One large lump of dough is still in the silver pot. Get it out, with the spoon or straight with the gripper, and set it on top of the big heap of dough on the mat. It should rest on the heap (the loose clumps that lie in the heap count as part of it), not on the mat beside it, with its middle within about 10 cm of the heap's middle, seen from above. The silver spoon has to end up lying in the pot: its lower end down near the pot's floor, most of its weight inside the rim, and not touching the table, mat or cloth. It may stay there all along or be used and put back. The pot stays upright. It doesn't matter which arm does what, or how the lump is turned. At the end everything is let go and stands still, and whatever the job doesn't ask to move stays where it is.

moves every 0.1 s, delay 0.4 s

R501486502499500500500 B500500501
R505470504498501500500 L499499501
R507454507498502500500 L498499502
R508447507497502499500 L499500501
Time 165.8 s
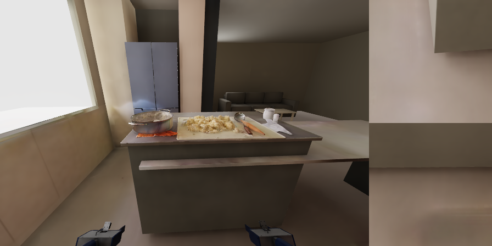C519 R595692368498568574600499503086e600642238 L403693368500568574600500500086e397642238 E500519

R508442509497502499500
R508442508496502500500
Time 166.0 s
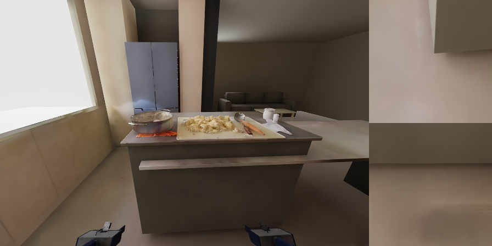C519 R594690367498569572600500503086e600642240 L403693368500568574600500500086e397642238 E500519

R508442508496501500500
R509441509497501500500
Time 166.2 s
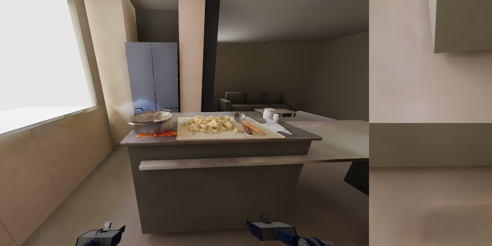C519 R595680368498571570600500502086e600641244 L403693368500568574600500500086e397642238 E500519

R509441509497502500500
R508441508497502500500
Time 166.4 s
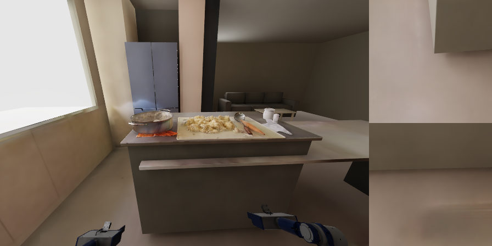C519 R595668370499573568600500501086e600640252 L403693368500568574600500500086e397642238 E500519

R508441508497502500500
R508441508497502499500
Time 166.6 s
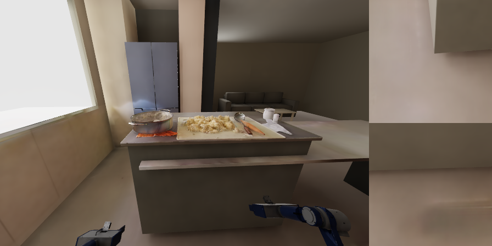C519 R597657371499576565600501501087e602638262 L403693368500568574600500500086e397642238 E500519

R508441508497502499500
R508441508496503500500
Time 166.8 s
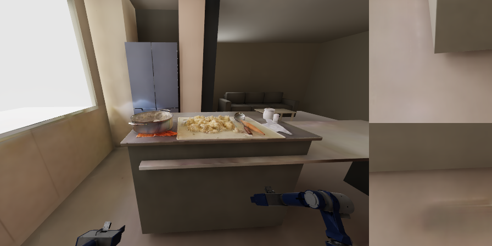C519 R598645373499577563600501500087e603634272 L403693368500568574600500500086e397642238 E500519

R508441508496503500500
R508441507497502500500
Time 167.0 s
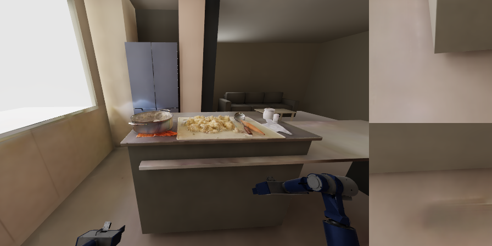C519 R599633374500579561600501499087e604627283 L403693368500568574600500500086e397642238 E500519

R508441507497502501500
R507441507497502501500
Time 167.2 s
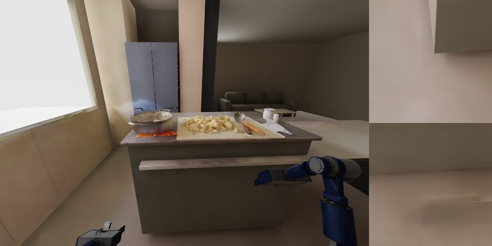C519 R600621376501581559600501498087e605618294 L403693368500568574600500500086e397642238 E500519

R507441507497502500500
R508441506497502500500
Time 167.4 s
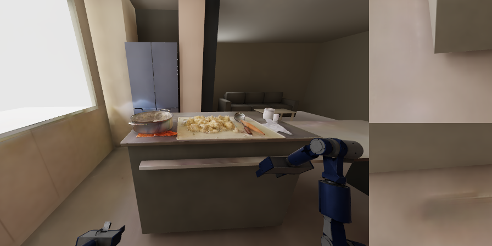C519 R601609377501583556600501496087e606608303 L403693368500568574600500500086e397642238 E500519

R508441506497502500500
R507441506496502500500
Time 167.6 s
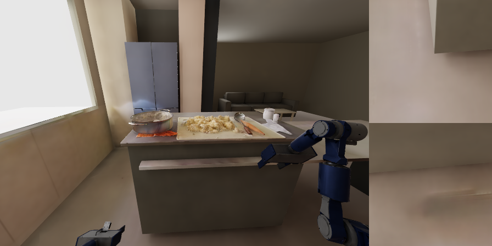C519 R602597379501584554600501495087e607596309 L403693368500568574600500500086e397642238 E500519

R507441506496502500500
R507441506497502500500
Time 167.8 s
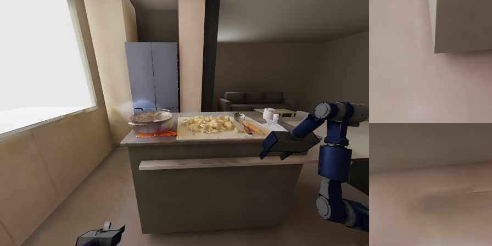C519 R603585380502586551600501495087e607584314 L403693368500568574600500500086e397642238 E500519

R506441506497502501500
R506441505497502501500
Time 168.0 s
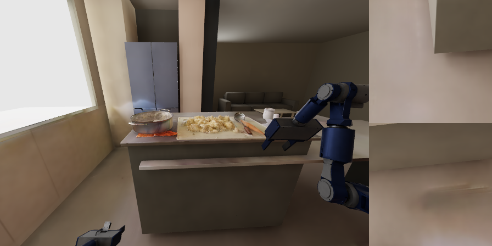C519 R605574382503588548600501493087e607571317 L403693368500568574600500500086e397642238 E500519

R506443505497502501500
R504464502
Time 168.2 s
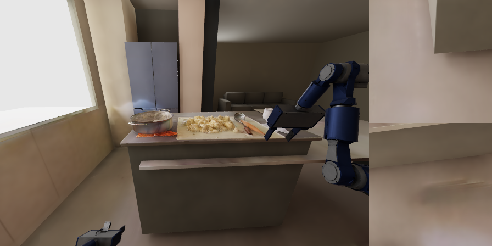C519 R606562383503589545600500492086e606556317 L403693368500568574600500500086e397642238 E500519

R504464500500502500500
R504474502498501500500
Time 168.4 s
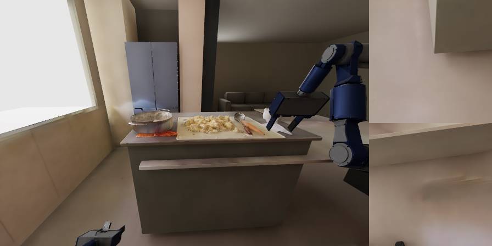C519 R607553384503590543600500491086e605545316 L403693368500568574600500500086e397642238 E500519

R501469501 L500497500
R503469501501501500500
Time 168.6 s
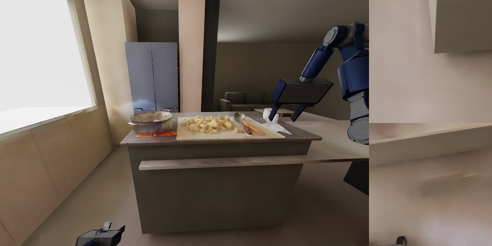C519 R608541386504591540599500489086e603523308 L403693368500568574600500500086e397642238 E500519

R502476502497501501500 L500503500
R502490502496501501500e493484503 L500505500
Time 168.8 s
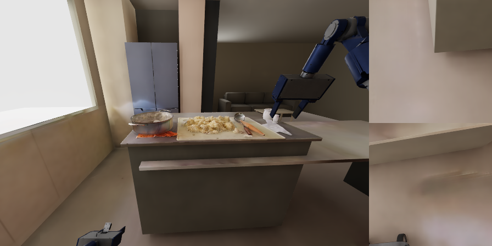C519 R609538386504592539599500489086e601514303 L403696368500568574600500499086e398642238 E500519

R501496501 L501506500
R501497500e497499497 L501508499e501504500
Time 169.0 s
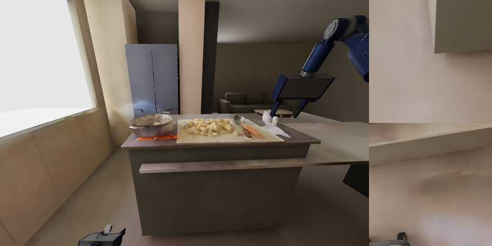C519 R609538386504592539599500489086e600511301 L403700367500568574600500500086e399642238 E500519

R502499500e497503496 L501511499e500509499
Re499504495 L500509499e500510499
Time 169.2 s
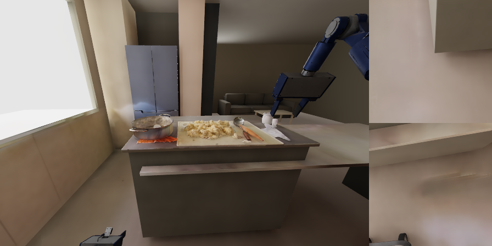C519 R610539387505592539599500488087e600511301 L402704367500568573600501500086e399642239 E500519

R501498500e501505495 L500506500e500511499
Re500505495 L500504500e500511499
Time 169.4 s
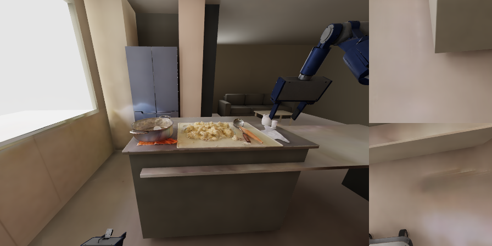C519 R610541387505593537599500488087e599512302 L402706367500568573600501500086e400642239 E500519

Re500505495 L500502500e499512498
Re500505495 Le499512498
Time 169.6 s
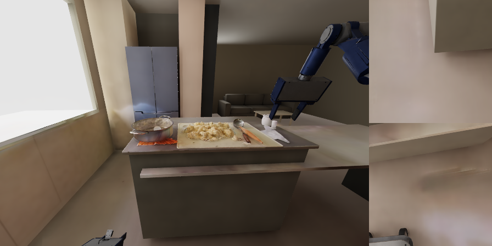C519 R609541387504593536599500488087e598512302 L403708367500568573600500500086e400642239 E500519

Re501505495 Le499512498
Re501505495 Le499512498
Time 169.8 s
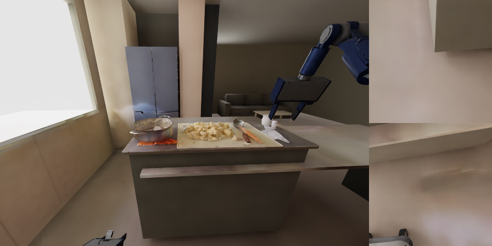C519 R609541387504593537599500488087e598512302 L403709367500568573600500500086e400642239 E500519

Re500505495 Le499512498
B505501506
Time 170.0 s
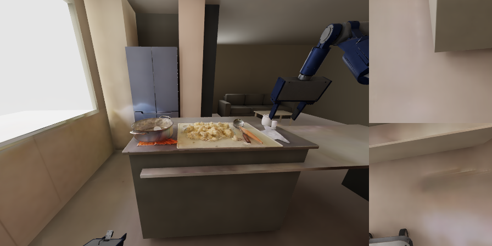C519 R609541387504593537599500488087e598512302 L402709367500568573600500500086e400642239 E500519

B510503511
B514504517
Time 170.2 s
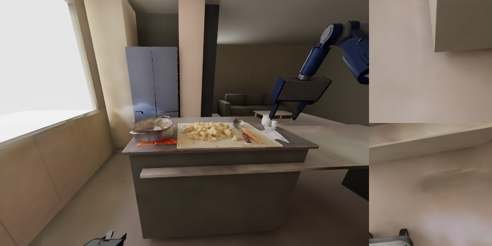C519 R609541387504593537599500488087e598512302 L402709367500568573600500500086e400642239 E500519

B517505519
B518506520
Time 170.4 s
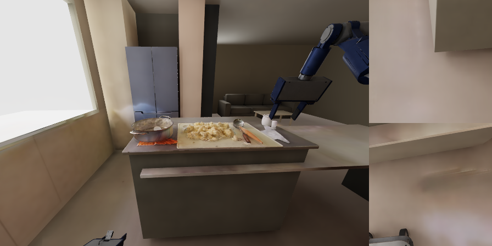C519 R610541387504593537599500488087e598512303 L402709367500568573600500500086e400642239 E500519

B518506521
B519506521
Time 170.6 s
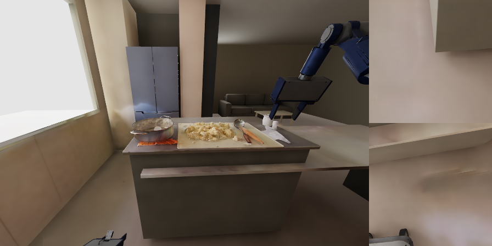C519 R610541387504593537599500488087e598512302 L403709367500568573600500500086e400642239 E500519

B519506521
B519505521
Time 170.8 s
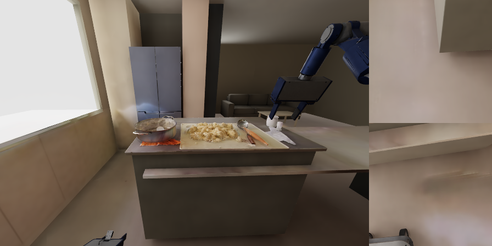C519 R610541387504593537599500488087e598512302 L403709367500568573600500500086e400642239 E500519

B519505521
B519505521
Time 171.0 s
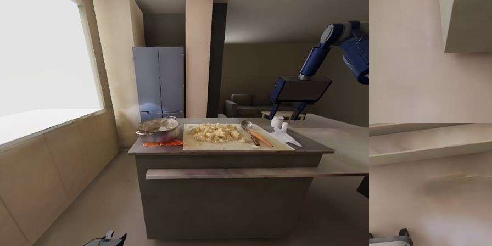C519 R610541387504593537599500488087e598512302 L403709367500568573600500500086e400642239 E500519

B518506521
B518506521
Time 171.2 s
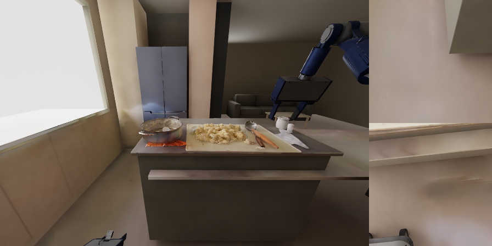C519 R610541387504593537599500488087e598512302 L403709367500568573600500500086e400642239 E500519

B518506521
B519506520
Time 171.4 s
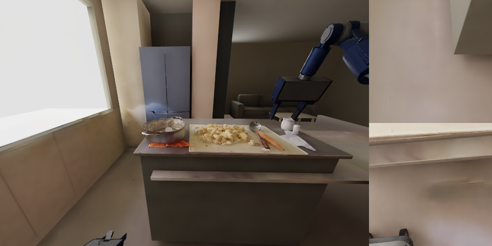C519 R610541387504593537599500488087e598512302 L403709367500568573600500500086e400642239 E500519

B519505521
B519505520
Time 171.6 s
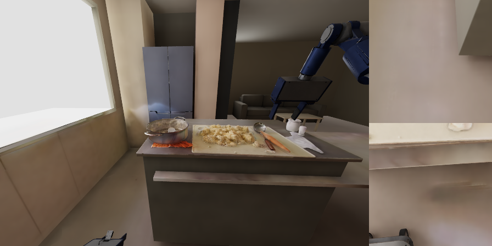C519 R610541387504593537599500488087e598512302 L403709367500568573600500500086e400642239 E500519

B519505521
B518506521
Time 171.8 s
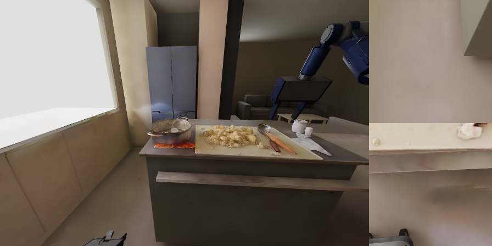C519 R610541387504593537599500488087e598512302 L403709367500568573600500500086e400642239 E500519

B518506521
B518506521
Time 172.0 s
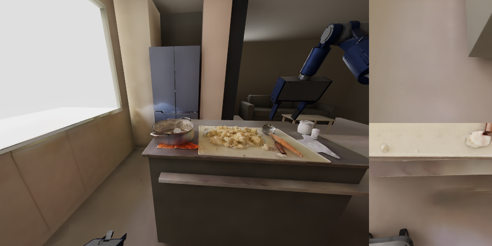C519 R610541387504593537599500488087e598512302 L403709367500568573600500500086e400642239 E500519

B519505520
B519505521
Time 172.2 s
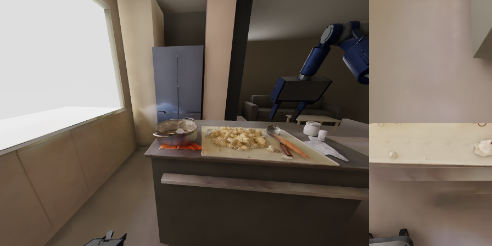C519 R610541387504593537599500488087e598512302 L403709367500568573600500500086e400642239 E500519

B519505521
B519506521
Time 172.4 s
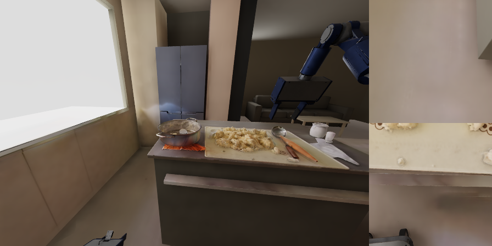C519 R610541387504593537599500488087e598512302 L403709367500568573600500500086e400642239 E500519

B519506521
B519506521
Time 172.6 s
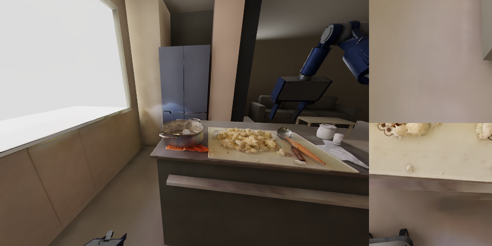C519 R610541387504593537599500488087e598512302 L403709367500568573600500500086e400642239 E500519

B519505520
B519505520
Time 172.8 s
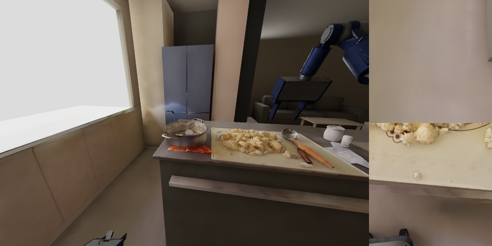C519 R610541387504593537599500488087e598512302 L403709367500568573600500500086e400642239 E500519

B518505521
B518506521
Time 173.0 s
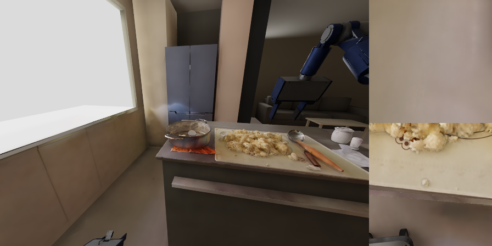C519 R610541387504593537599500488087e598512302 L403709367500568573600500500086e400642239 E500519

B518506521
B519506521
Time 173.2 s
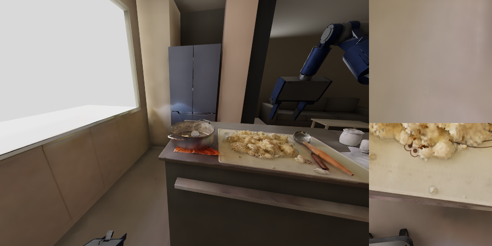C519 R610541387504593537599500488087e598512302 L403709367500568573600500500086e400642239 E500519

B519505521
B519505521
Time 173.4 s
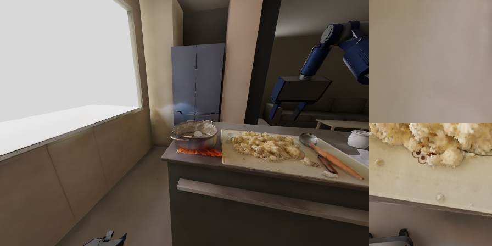C519 R610541387504593537599500488087e598512302 L403709367500568573600500500086e400642239 E500519

B519505521
B519505521
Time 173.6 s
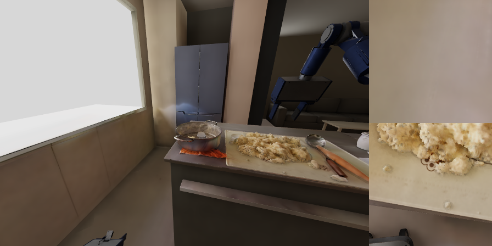C519 R610541387504593537599500488087e598512302 L403709367500568573600500500086e400642239 E500519

B519505520
B519505520
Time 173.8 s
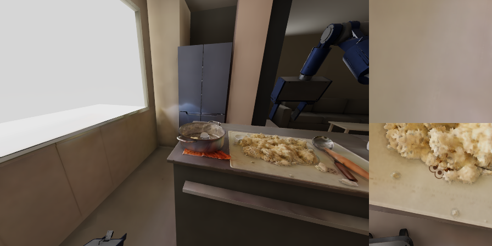C519 R610541387504593537599500488087e598512302 L403709367500568573600500500086e400642239 E500519

B519506521
B518506521
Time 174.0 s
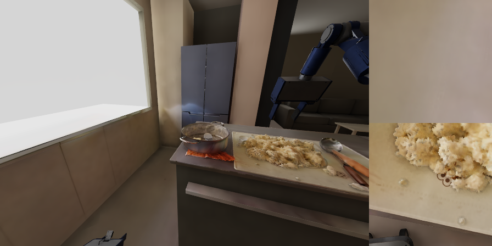C519 R610541387504593537599500488087e598512302 L403709367500568573600500500086e400642239 E500519

B519506521
B519505521
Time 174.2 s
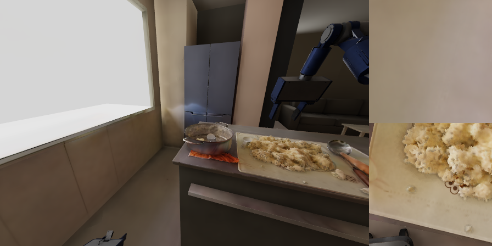C519 R610541387504593537599500488087e598512302 L403709367500568573600500500086e400642239 E500519

B519505521
B519505521
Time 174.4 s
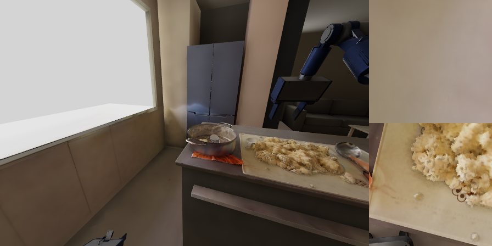C519 R610541387504593537599500488087e598512302 L403709367500568573600500500086e400642239 E500519

B519505521
B519505521
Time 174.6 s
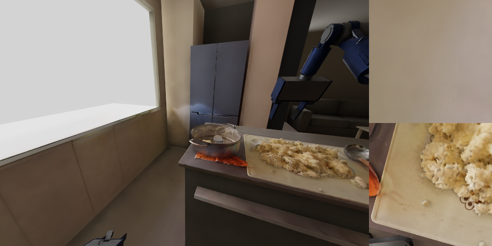C519 R610541387504593537599500488087e598512302 L403709367500568573600500500086e400642239 E500519

B519505520
B518505520
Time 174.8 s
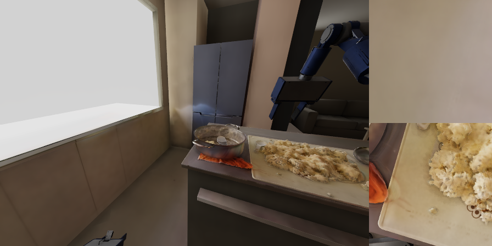C519 R610541387504593537599500488087e598512302 L403709367500568573600500500086e400642239 E500519

B518506520
B518506521
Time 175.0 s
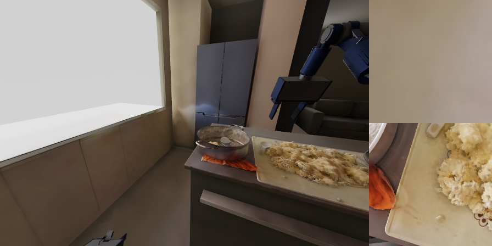C519 R610541387504593537599500488087e598512302 L403709367500568573600500500086e400642239 E500519

B519506521
B519505521
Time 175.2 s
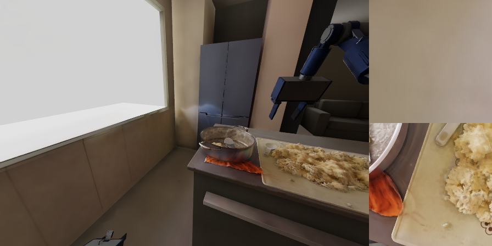C519 R610541387504593537599500488087e598512302 L403709367500568573600500500086e400642239 E500519

B519505521
B519505521
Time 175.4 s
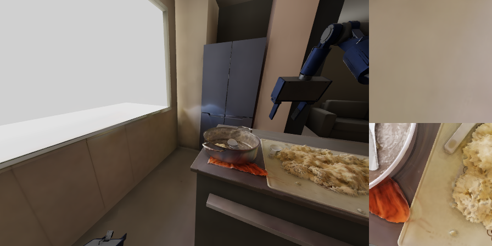C519 R610541387504593537599500488087e598512302 L403709367500568573600500500086e400642239 E500519

B519505521
B519505521
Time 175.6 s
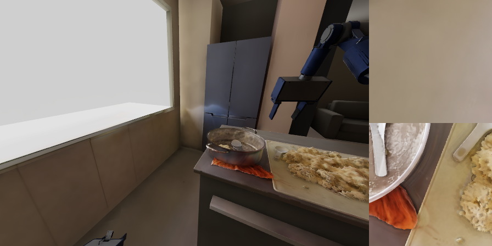C519 R610541387504593537599500488087e598512302 L403709367500568573600500500086e400642239 E500519

B519505521
B519505521
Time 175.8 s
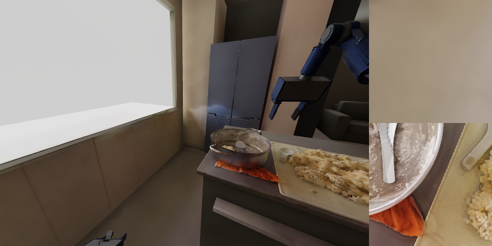C519 R610541387504593537599500488087e598512302 L403709367500568573600500500086e400642239 E500519

B519505521
B519505521
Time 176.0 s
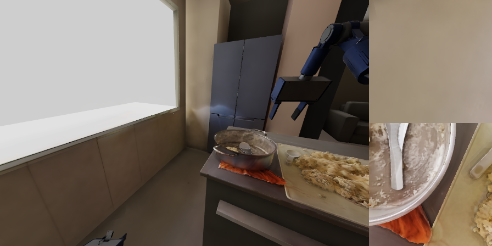C519 R610541387504593537599500488087e598512302 L403709367500568573600500500086e400642239 E500519

B519505521
B519505520
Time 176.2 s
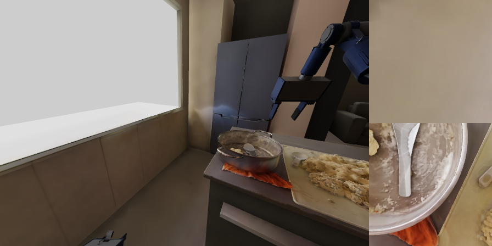C519 R610541387504593537599500488087e598512302 L403709367500568573600500500086e400642239 E500519

B519505520
B519505520
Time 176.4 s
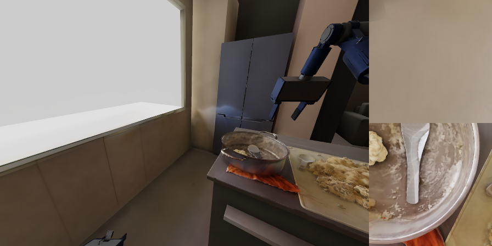C519 R610541387504593537599500488087e598512302 L403709367500568573600500500086e400642239 E500519

B519505521
B519505521
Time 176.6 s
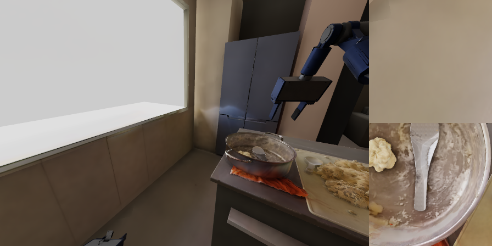C519 R610541387504593537599500488087e598512302 L403709367500568573600500500086e400642239 E500519

B519505521
B518505521
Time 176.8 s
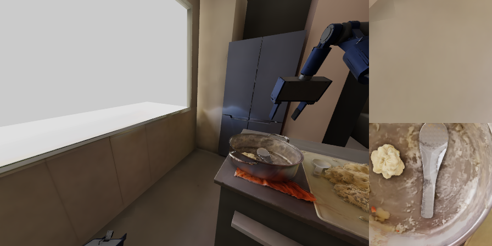C519 R610541387504593537599500488087e598512302 L403709367500568573600500500086e400642239 E500519

B514504515
B509502509
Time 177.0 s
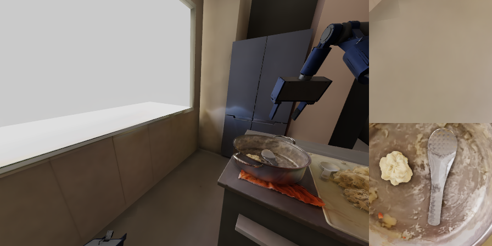C519 R610541387504593537599500488087e598512302 L403709367500568573600500500086e400642239 E500519

hold
hold
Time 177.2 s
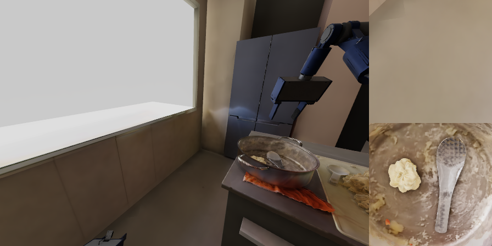C519 R610541387504593537599500488087e598512302 L403709367500568573600500500086e400642239 E500519

hold
hold
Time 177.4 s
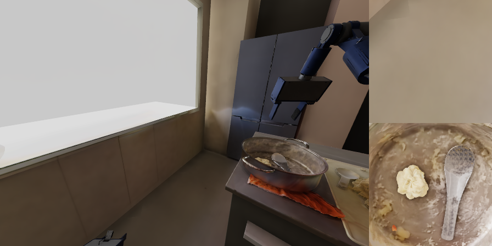C519 R610541387504593537599500488087e598512302 L403709367500568573600500500086e400642239 E500519

hold
E243548
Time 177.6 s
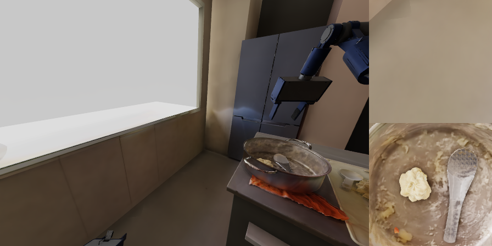C519 R610541387504593537599500488087e598512302 L403709367500568573600500500086e400642239 E500519

E243548
E285520
E355502
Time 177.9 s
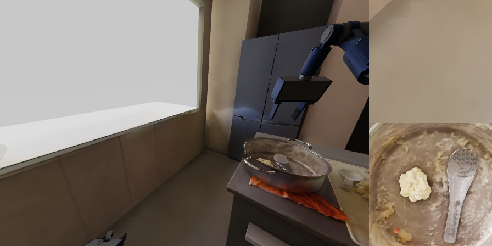C519 R610541387504593537599500488087e598512302 L403709367500568573600500500086e400642239 E500519

E426501
E480500
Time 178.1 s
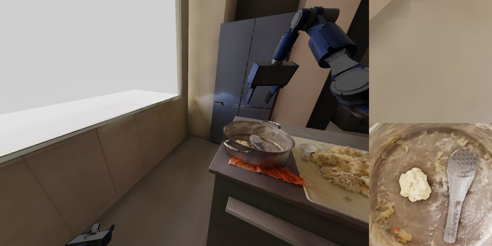C526 R566540410495593537599500514087e578510325 L372708336481568571597500526086e403640212 E485525

hold
hold
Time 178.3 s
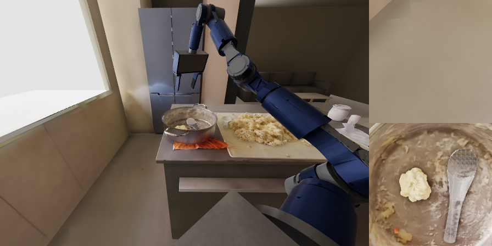C529 R482539422479593530582500557087e530510351 L341707268451568554574500567086e425640172 E460528

R499502500e497502500
R496509500500498499500e490510501
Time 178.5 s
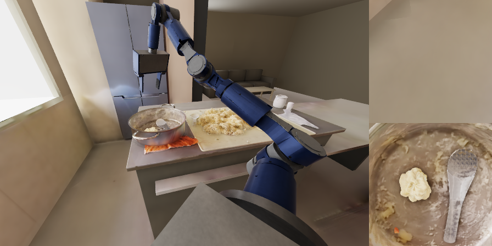C529 R452539416474593526572500570087e511510355 L338707243443568546563500578086e436640161 E449529

R491518499500496497500e481519501
R488528497499496496500e476527500
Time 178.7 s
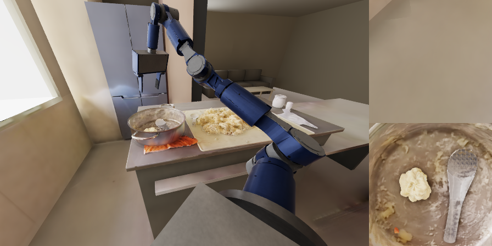C529 R452539416474593526572500570087e511510355 L338707242443568546563500578086e436640160 E449529

R488535495499495496500e470538500
R489542491498494496500e467547498
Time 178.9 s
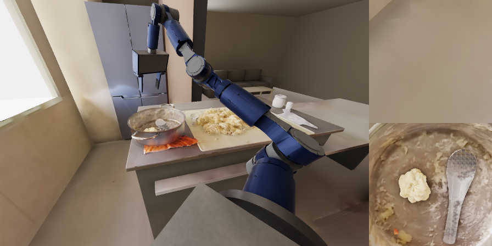C529 R452539417474593527572500570087e510510355 L338707242443568546563500578086e436640160 E449529

R491547488497494496500e470548495
R495548485496495497500e474547493
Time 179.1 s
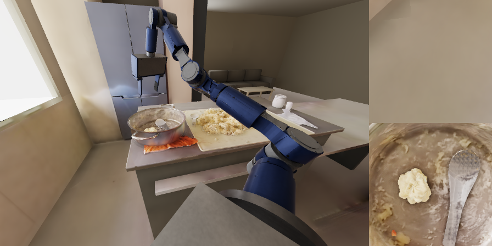C529 R450544416475594526569498572087e505516355 L338707242443568546563500578086e436640160 E449529

R498545483496496497500e478545491
R501540484496496498500e484539491
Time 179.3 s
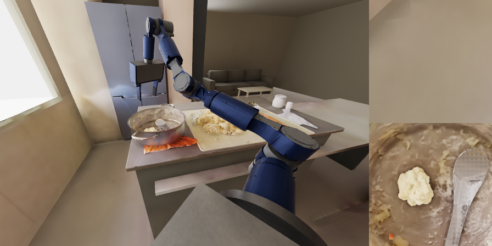C529 R447552415477594524566497575087e499524355 L338707242443568546563500578086e436640160 E449529

R502531486497497499500e489530492
R502519491498499499500e494518495
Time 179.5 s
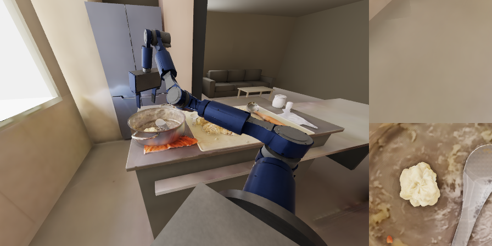C529 R446559413478595522563497577087e494532354 L338707242443568546563500578086e436640160 E449529

R500507496e498505498
hold
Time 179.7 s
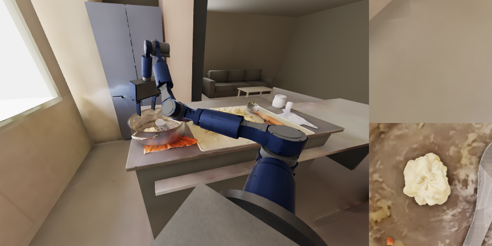C529 R446570409480596517560498580087e489543352 L338707242443568546563500578086e436640160 E449529

hold
hold
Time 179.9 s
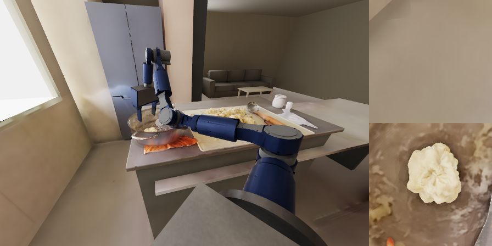C529 R446576407480597515559500581087e487549350 L338707242443568546563500578086e436640160 E449529

hold
R500506500
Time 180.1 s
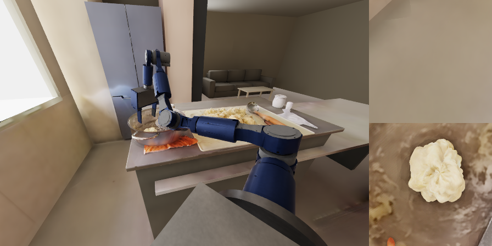C529 R446577406480597514559500581087e486550350 L338707242443568546563500578086e436640160 E449529

R501512500
R501515500
R500514500
R500514499
R500514499
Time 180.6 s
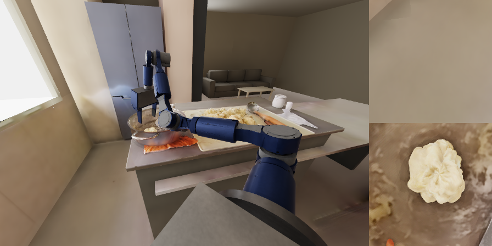C529 R446578406480597515559500581087e486552350 L338707242443568546563500578086e436640160 E449529

R501515500
R501510500
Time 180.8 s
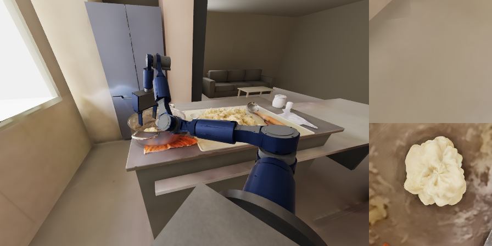C529 R447581406481597515559499581087e486554349 L338707242443568546563500578086e436640160 E449529

R500510500
R500512500
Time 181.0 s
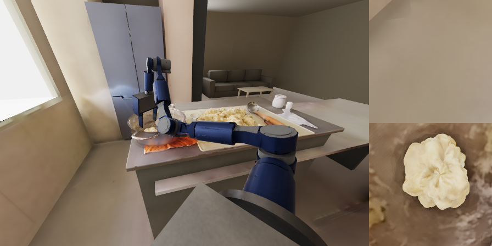C529 R447585406481597515559499581087e485558349 L338707242443568546563500578086e436640160 E449529

R500514499
R500514499
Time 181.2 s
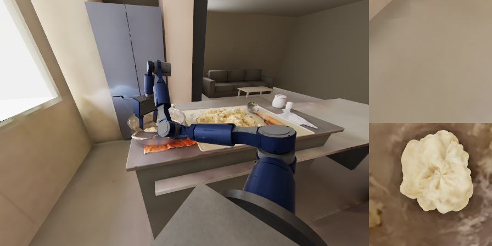C529 R447587406481597515559499581087e485560348 L338707242443568546563500578086e436640160 E449529

R500515500
R501514500
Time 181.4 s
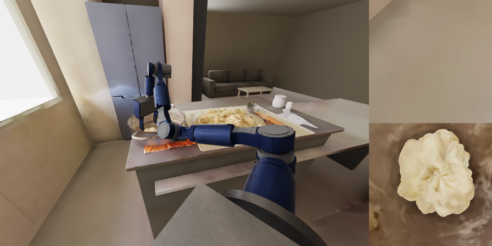C529 R447589406481597515559499581087e485562348 L338707242443568546563500578086e436640160 E449529

R501514500
R500510500
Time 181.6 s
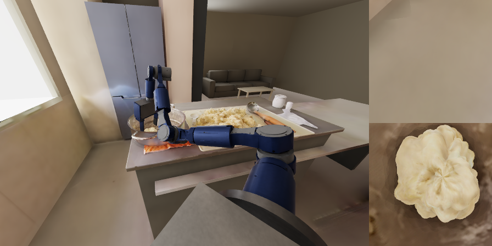C529 R447592406481597515559500581087e485565347 L338707242443568546563500578086e436640160 E449529

R500504500499499500493
R500500500499499500493
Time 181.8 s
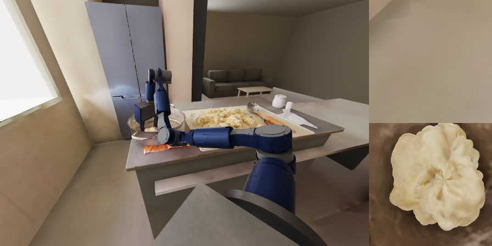C529 R447595406481597515559500581087e484566347 L338707242443568546563500578086e436640160 E449529

R500499500500500500487
R500500500500500500487
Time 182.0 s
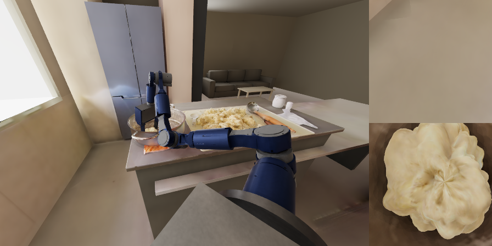C529 R447598406481597514559500581087e484569346 L338707242443568546563500578086e436640160 E449529

R500500500500500500487
R500499500500500500487
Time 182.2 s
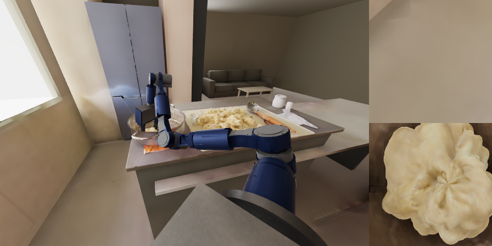C529 R447599406480597514558500581083e484570346 L338707242443568546563500578086e436640160 E449529

R500499500500500500487
R500500500500500500487
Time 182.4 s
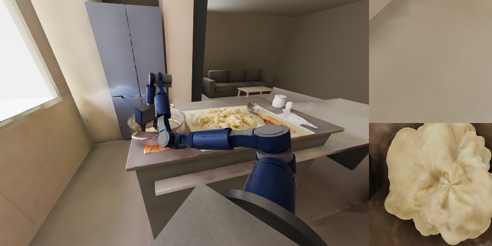C529 R447599406480597514558500582076e484569346 L338707242443568546563500578086e436640160 E449529

R500500500500500500487
R500500500500500500487
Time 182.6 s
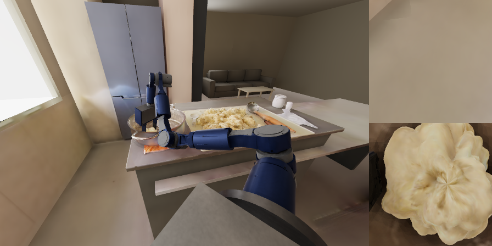C529 R447599406480597514558500582065e484569346 L338707242443568546563500578086e436640160 E449529

R500500500500500500493
R500499500500500500493
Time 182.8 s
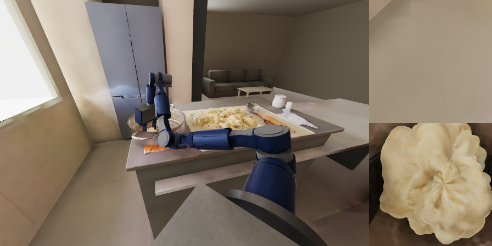C529 R447599406480597514558500582057e484569346 L338707242443568546563500578086e436640160 E449529

R500486500500500500493
R500474500
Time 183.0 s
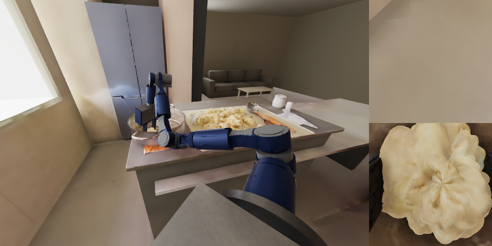C529 R447599406480597514558500582055e484569346 L338707242443568546563500578086e436640160 E449529

R503459501
R506449502
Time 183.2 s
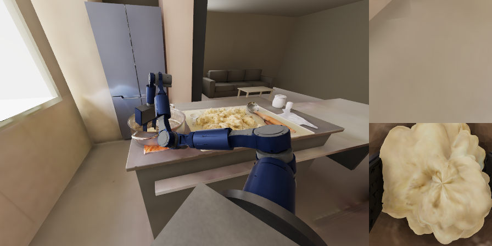C529 R447599406480597514558500582055e484569346 L338707242443568546563500578086e436640160 E449529

R514447506
R522451508
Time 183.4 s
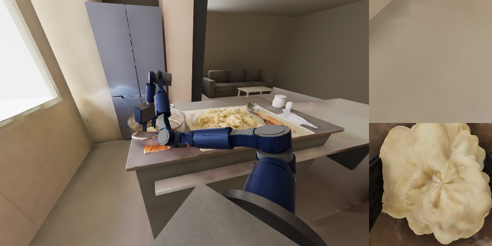C529 R447597405480597513557501582055e484568347 L338707242443568546563500578086e436640160 E449529

R531457511
R536461513
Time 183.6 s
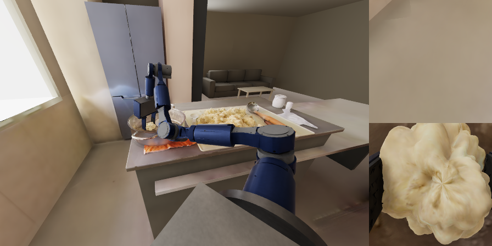C529 R447586405480597513557501582055e485559349 L338707242443568546563500578086e436640160 E449529

R535466513
R533471512
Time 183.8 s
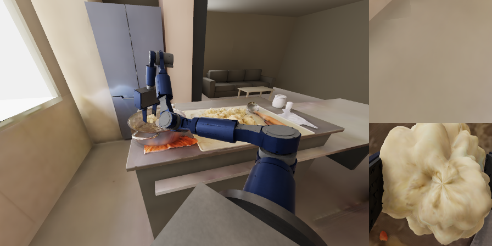C529 R451576407480597513557500582055e487550352 L338707242443568546563500578086e436640160 E449529

R519484507
R505495503
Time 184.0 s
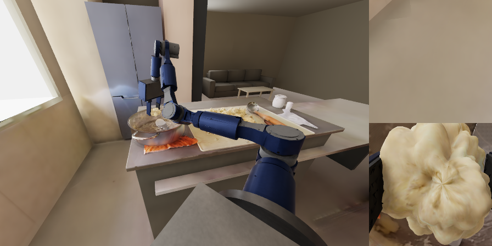C529 R457567409480597513557500582055e491544355 L338707242443568546563500578086e436640160 E449529

hold
hold
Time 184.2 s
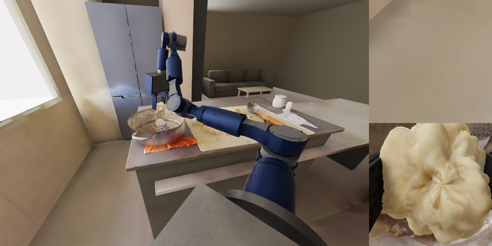C529 R464560412480597513557501582055e494539358 L338707242443568546563500578086e436640160 E449529

hold
R510502510500503501490e503501504
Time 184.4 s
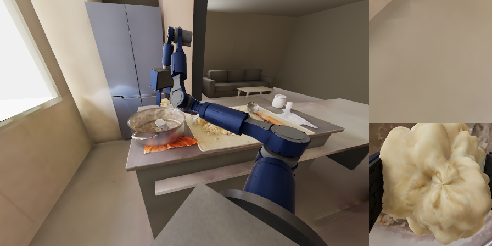C529 R468558414480597514558500581055e497536360 L338707242443568546563500578086e436640160 E449529

R538508536500511502490e513504517
R577518564501521503490e528507531
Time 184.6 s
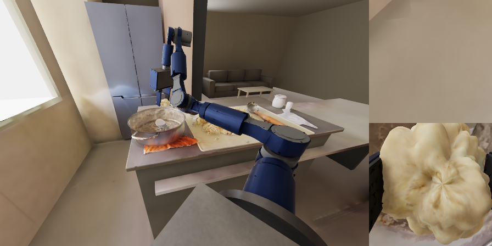C529 R468558414480597514558500581055e497536360 L338707242443568546563500578086e436640160 E449529

R616527577501529503490e540510540
R646535570500533501490e550510542
R592522536499520500490e532506525
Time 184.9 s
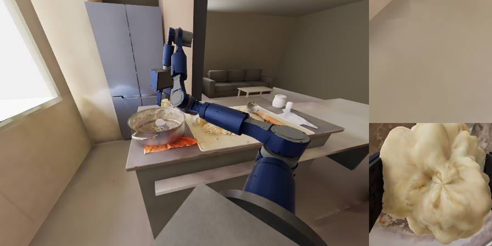C529 R471559417480597514561501579055e498537361 L338707242443568546563500578086e436640160 E449529

R595522521499520499490e533506521
R627530516499526498490e544507524
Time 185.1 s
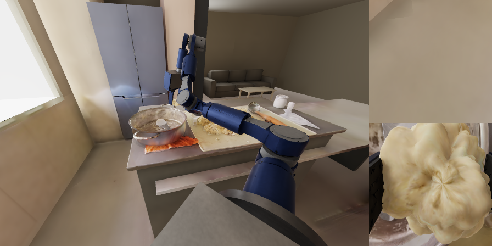C529 R490563432480596519573502568055e505539368 L338707242443568546563500578086e436640160 E449529

R629530504498527497490e545507522
R580518495498516498490e529503512
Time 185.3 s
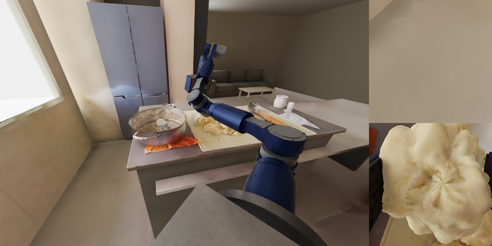C529 R517570444484596522586502551055e513541376 L338707242443568546562500578086e437640160 E449529

R530507496499506499490e512501504
R505501499
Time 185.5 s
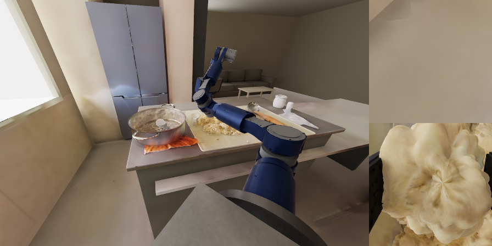C529 R530573448486596523590502544055e518541379 L338707243443568546563500578086e436640161 E449529

hold
hold
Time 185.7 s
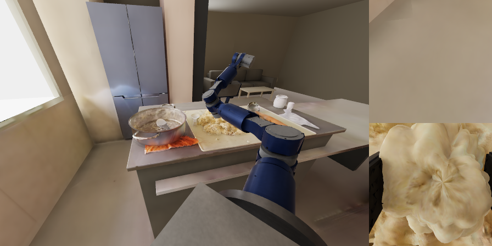C529 R563580449494597524598500521055e529543384 L338707242442568546563500578086e436640161 E449529

hold
R500502500
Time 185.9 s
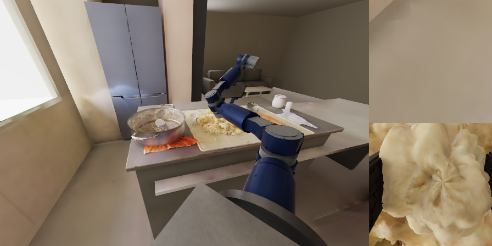C529 R567581448496597524598500517055e531543385 L338707242442568546563500578086e436640161 E449529

R500503500
R500504500
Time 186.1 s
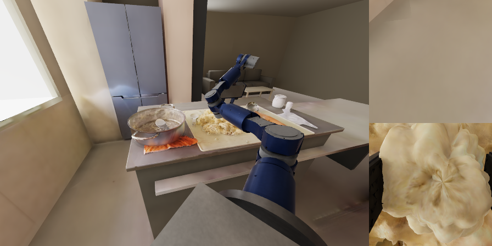C529 R567581448496597524598500518055e531543385 L338707242442568546563500578086e436640161 E449529

R500504500e505512504
R500503500e507514505
R501503500
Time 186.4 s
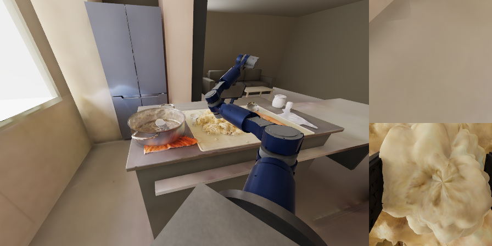C529 R567582448496597524598500518055e531544385 L338707242442568546563500578086e436640161 E449529

R501504500
R500504500
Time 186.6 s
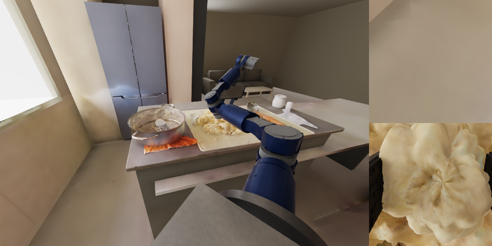C529 R567582448496597523598500518055e531544385 L338707242442568546563500578086e436640161 E449529

R500504500
R500503500e506511503
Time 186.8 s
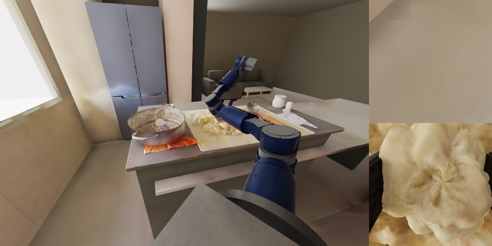C529 R566583448496597523598500519055e532548386 L338707242442568546563500578086e436640161 E449529

R500503500e508513504
R501504500
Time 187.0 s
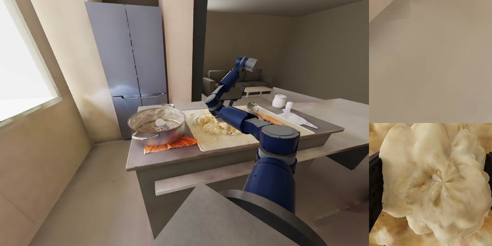C529 R566584448496597523598500518055e532549386 L338707242442568546563500578086e436640161 E449529

R500504500
R500504500
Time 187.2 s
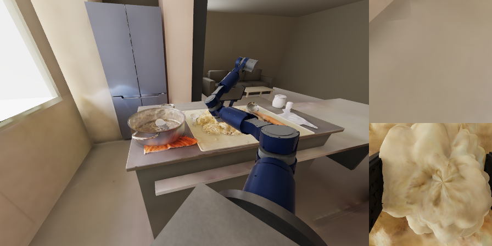C529 R566585448496597523598500518055e532550386 L338707242442568546563500578086e436640161 E449529

R500503500
R500503500e506510502
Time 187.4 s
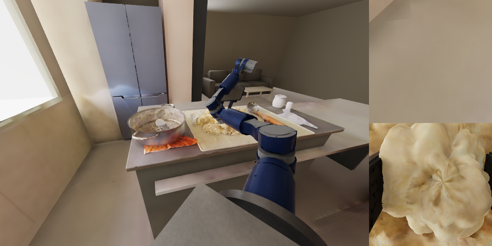C529 R566586448495597523598500519055e533552387 L338707242442568546563500578086e436640161 E449529

R500504501e508511503
R501504500
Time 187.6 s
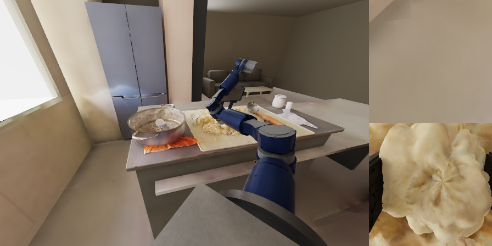C529 R567586448496597523598500518055e533553387 L338707242442568546563500578086e436640161 E449529

R501503500
R500503500
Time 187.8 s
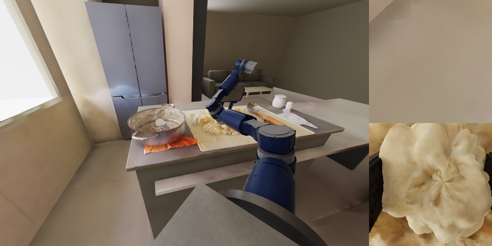C529 R566587448496597523598500518055e533554387 L338707242442568546563500578086e436640161 E449529

R500504500
R500504500e506509502
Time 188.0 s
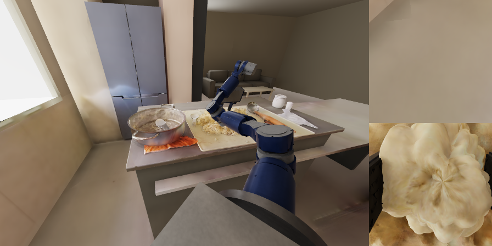C529 R566588448496597523598500519055e535557387 L338707242442568546563500578086e436640161 E449529

R500504500e507510502
R500500500
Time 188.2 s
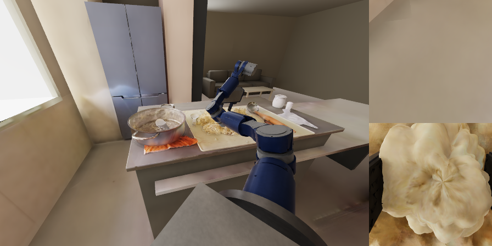C529 R566589448496597523598500518055e535557387 L338707242442568546563500578086e436640161 E449529

R500500500
hold
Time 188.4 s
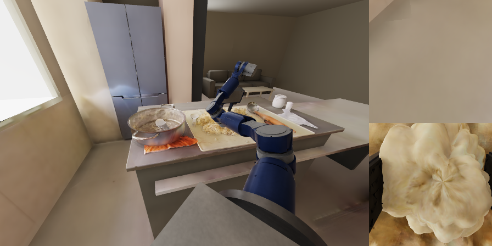C529 R566589448496597524598500518055e535558388 L338707242442568546563500578086e436640161 E449529

hold
R500500500500500500532
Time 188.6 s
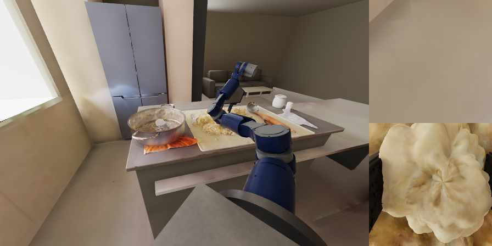C529 R566590448496597524598500519055e536560388 L338707242442568546563500578086e436640161 E449529

R500499500500500500532
R500499500500500500515
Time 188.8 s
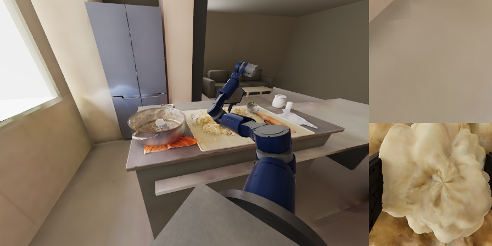C529 R566590448496597524598500519055e536560388 L338707242442568546563500578086e436640161 E449529

R500499500
R500484498
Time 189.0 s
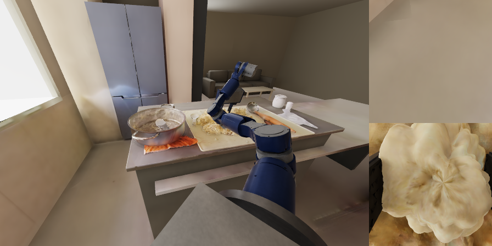C529 R566590448496597524598500519055e536560388 L338707242442568546563500578086e436640161 E449529

R501469496e512482502
R502455495e516470501
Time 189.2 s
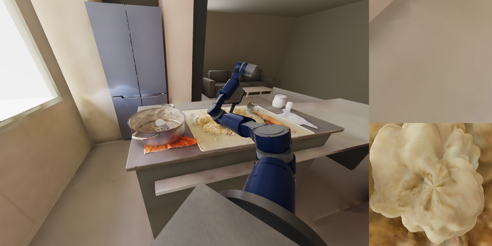C529 R567590448497597524598499518086e536560388 L338707242442568546563500578086e436640161 E449529

R502446494
R502451495
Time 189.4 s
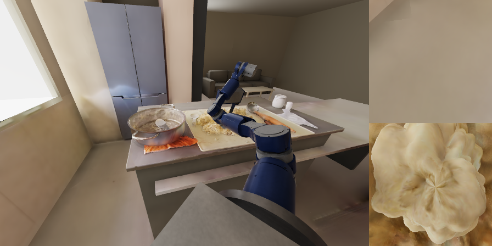C529 R566589448496597524598500519086e537559388 L338707242442568546563500578086e436640161 E449529

R502460495
R501479497
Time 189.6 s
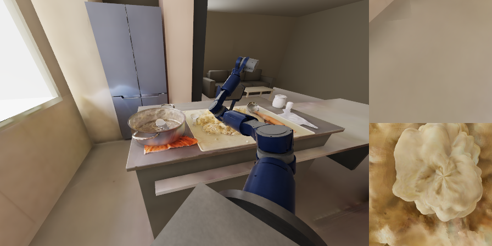C529 R566582447496597523598500519086e539555388 L338707242442568546563500578086e436640161 E449529

R501494499
hold
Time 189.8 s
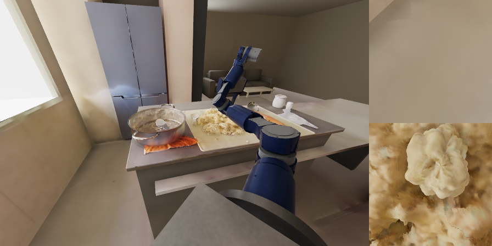C529 R566571446496597524598500519086e542546388 L338707242442568546563500578086e436640161 E449529

hold
hold
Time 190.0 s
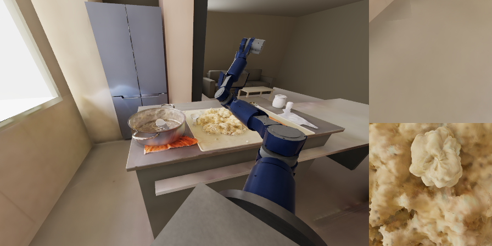C529 R566564445496597524598500519086e544541387 L338707242442568546563500578086e436640161 E449529

hold
hold
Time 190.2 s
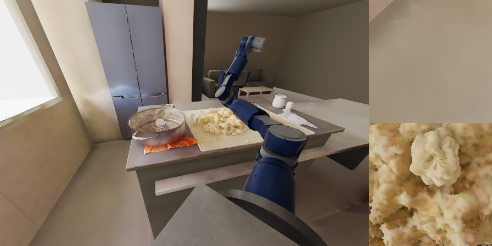C529 R566563445496597524598499519086e544540387 L338707242442568546563500578086e436640161 E449529

hold
hold
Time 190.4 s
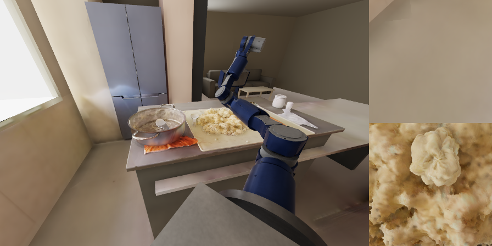C529 R566563445496597524598499519086e544540387 L338707242442568546563500578086e436640161 E449529

hold
hold
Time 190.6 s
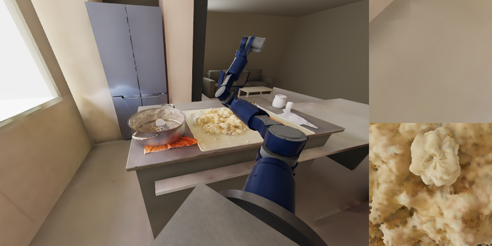C529 R567563445496597524598499519086e544540387 L338707242442568546563500578086e436640161 E449529

hold
hold
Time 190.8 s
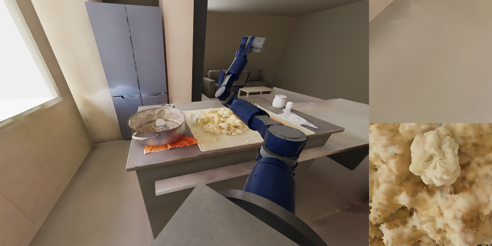C529 R567563445496597524598499519086e544540387 L338707242442568546563500578086e436640161 E449529

hold
hold
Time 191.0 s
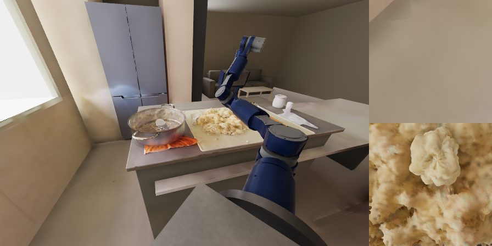C529 R567563445496597524598499519086e544540387 L338707242442568546563500578086e436640161 E449529

done
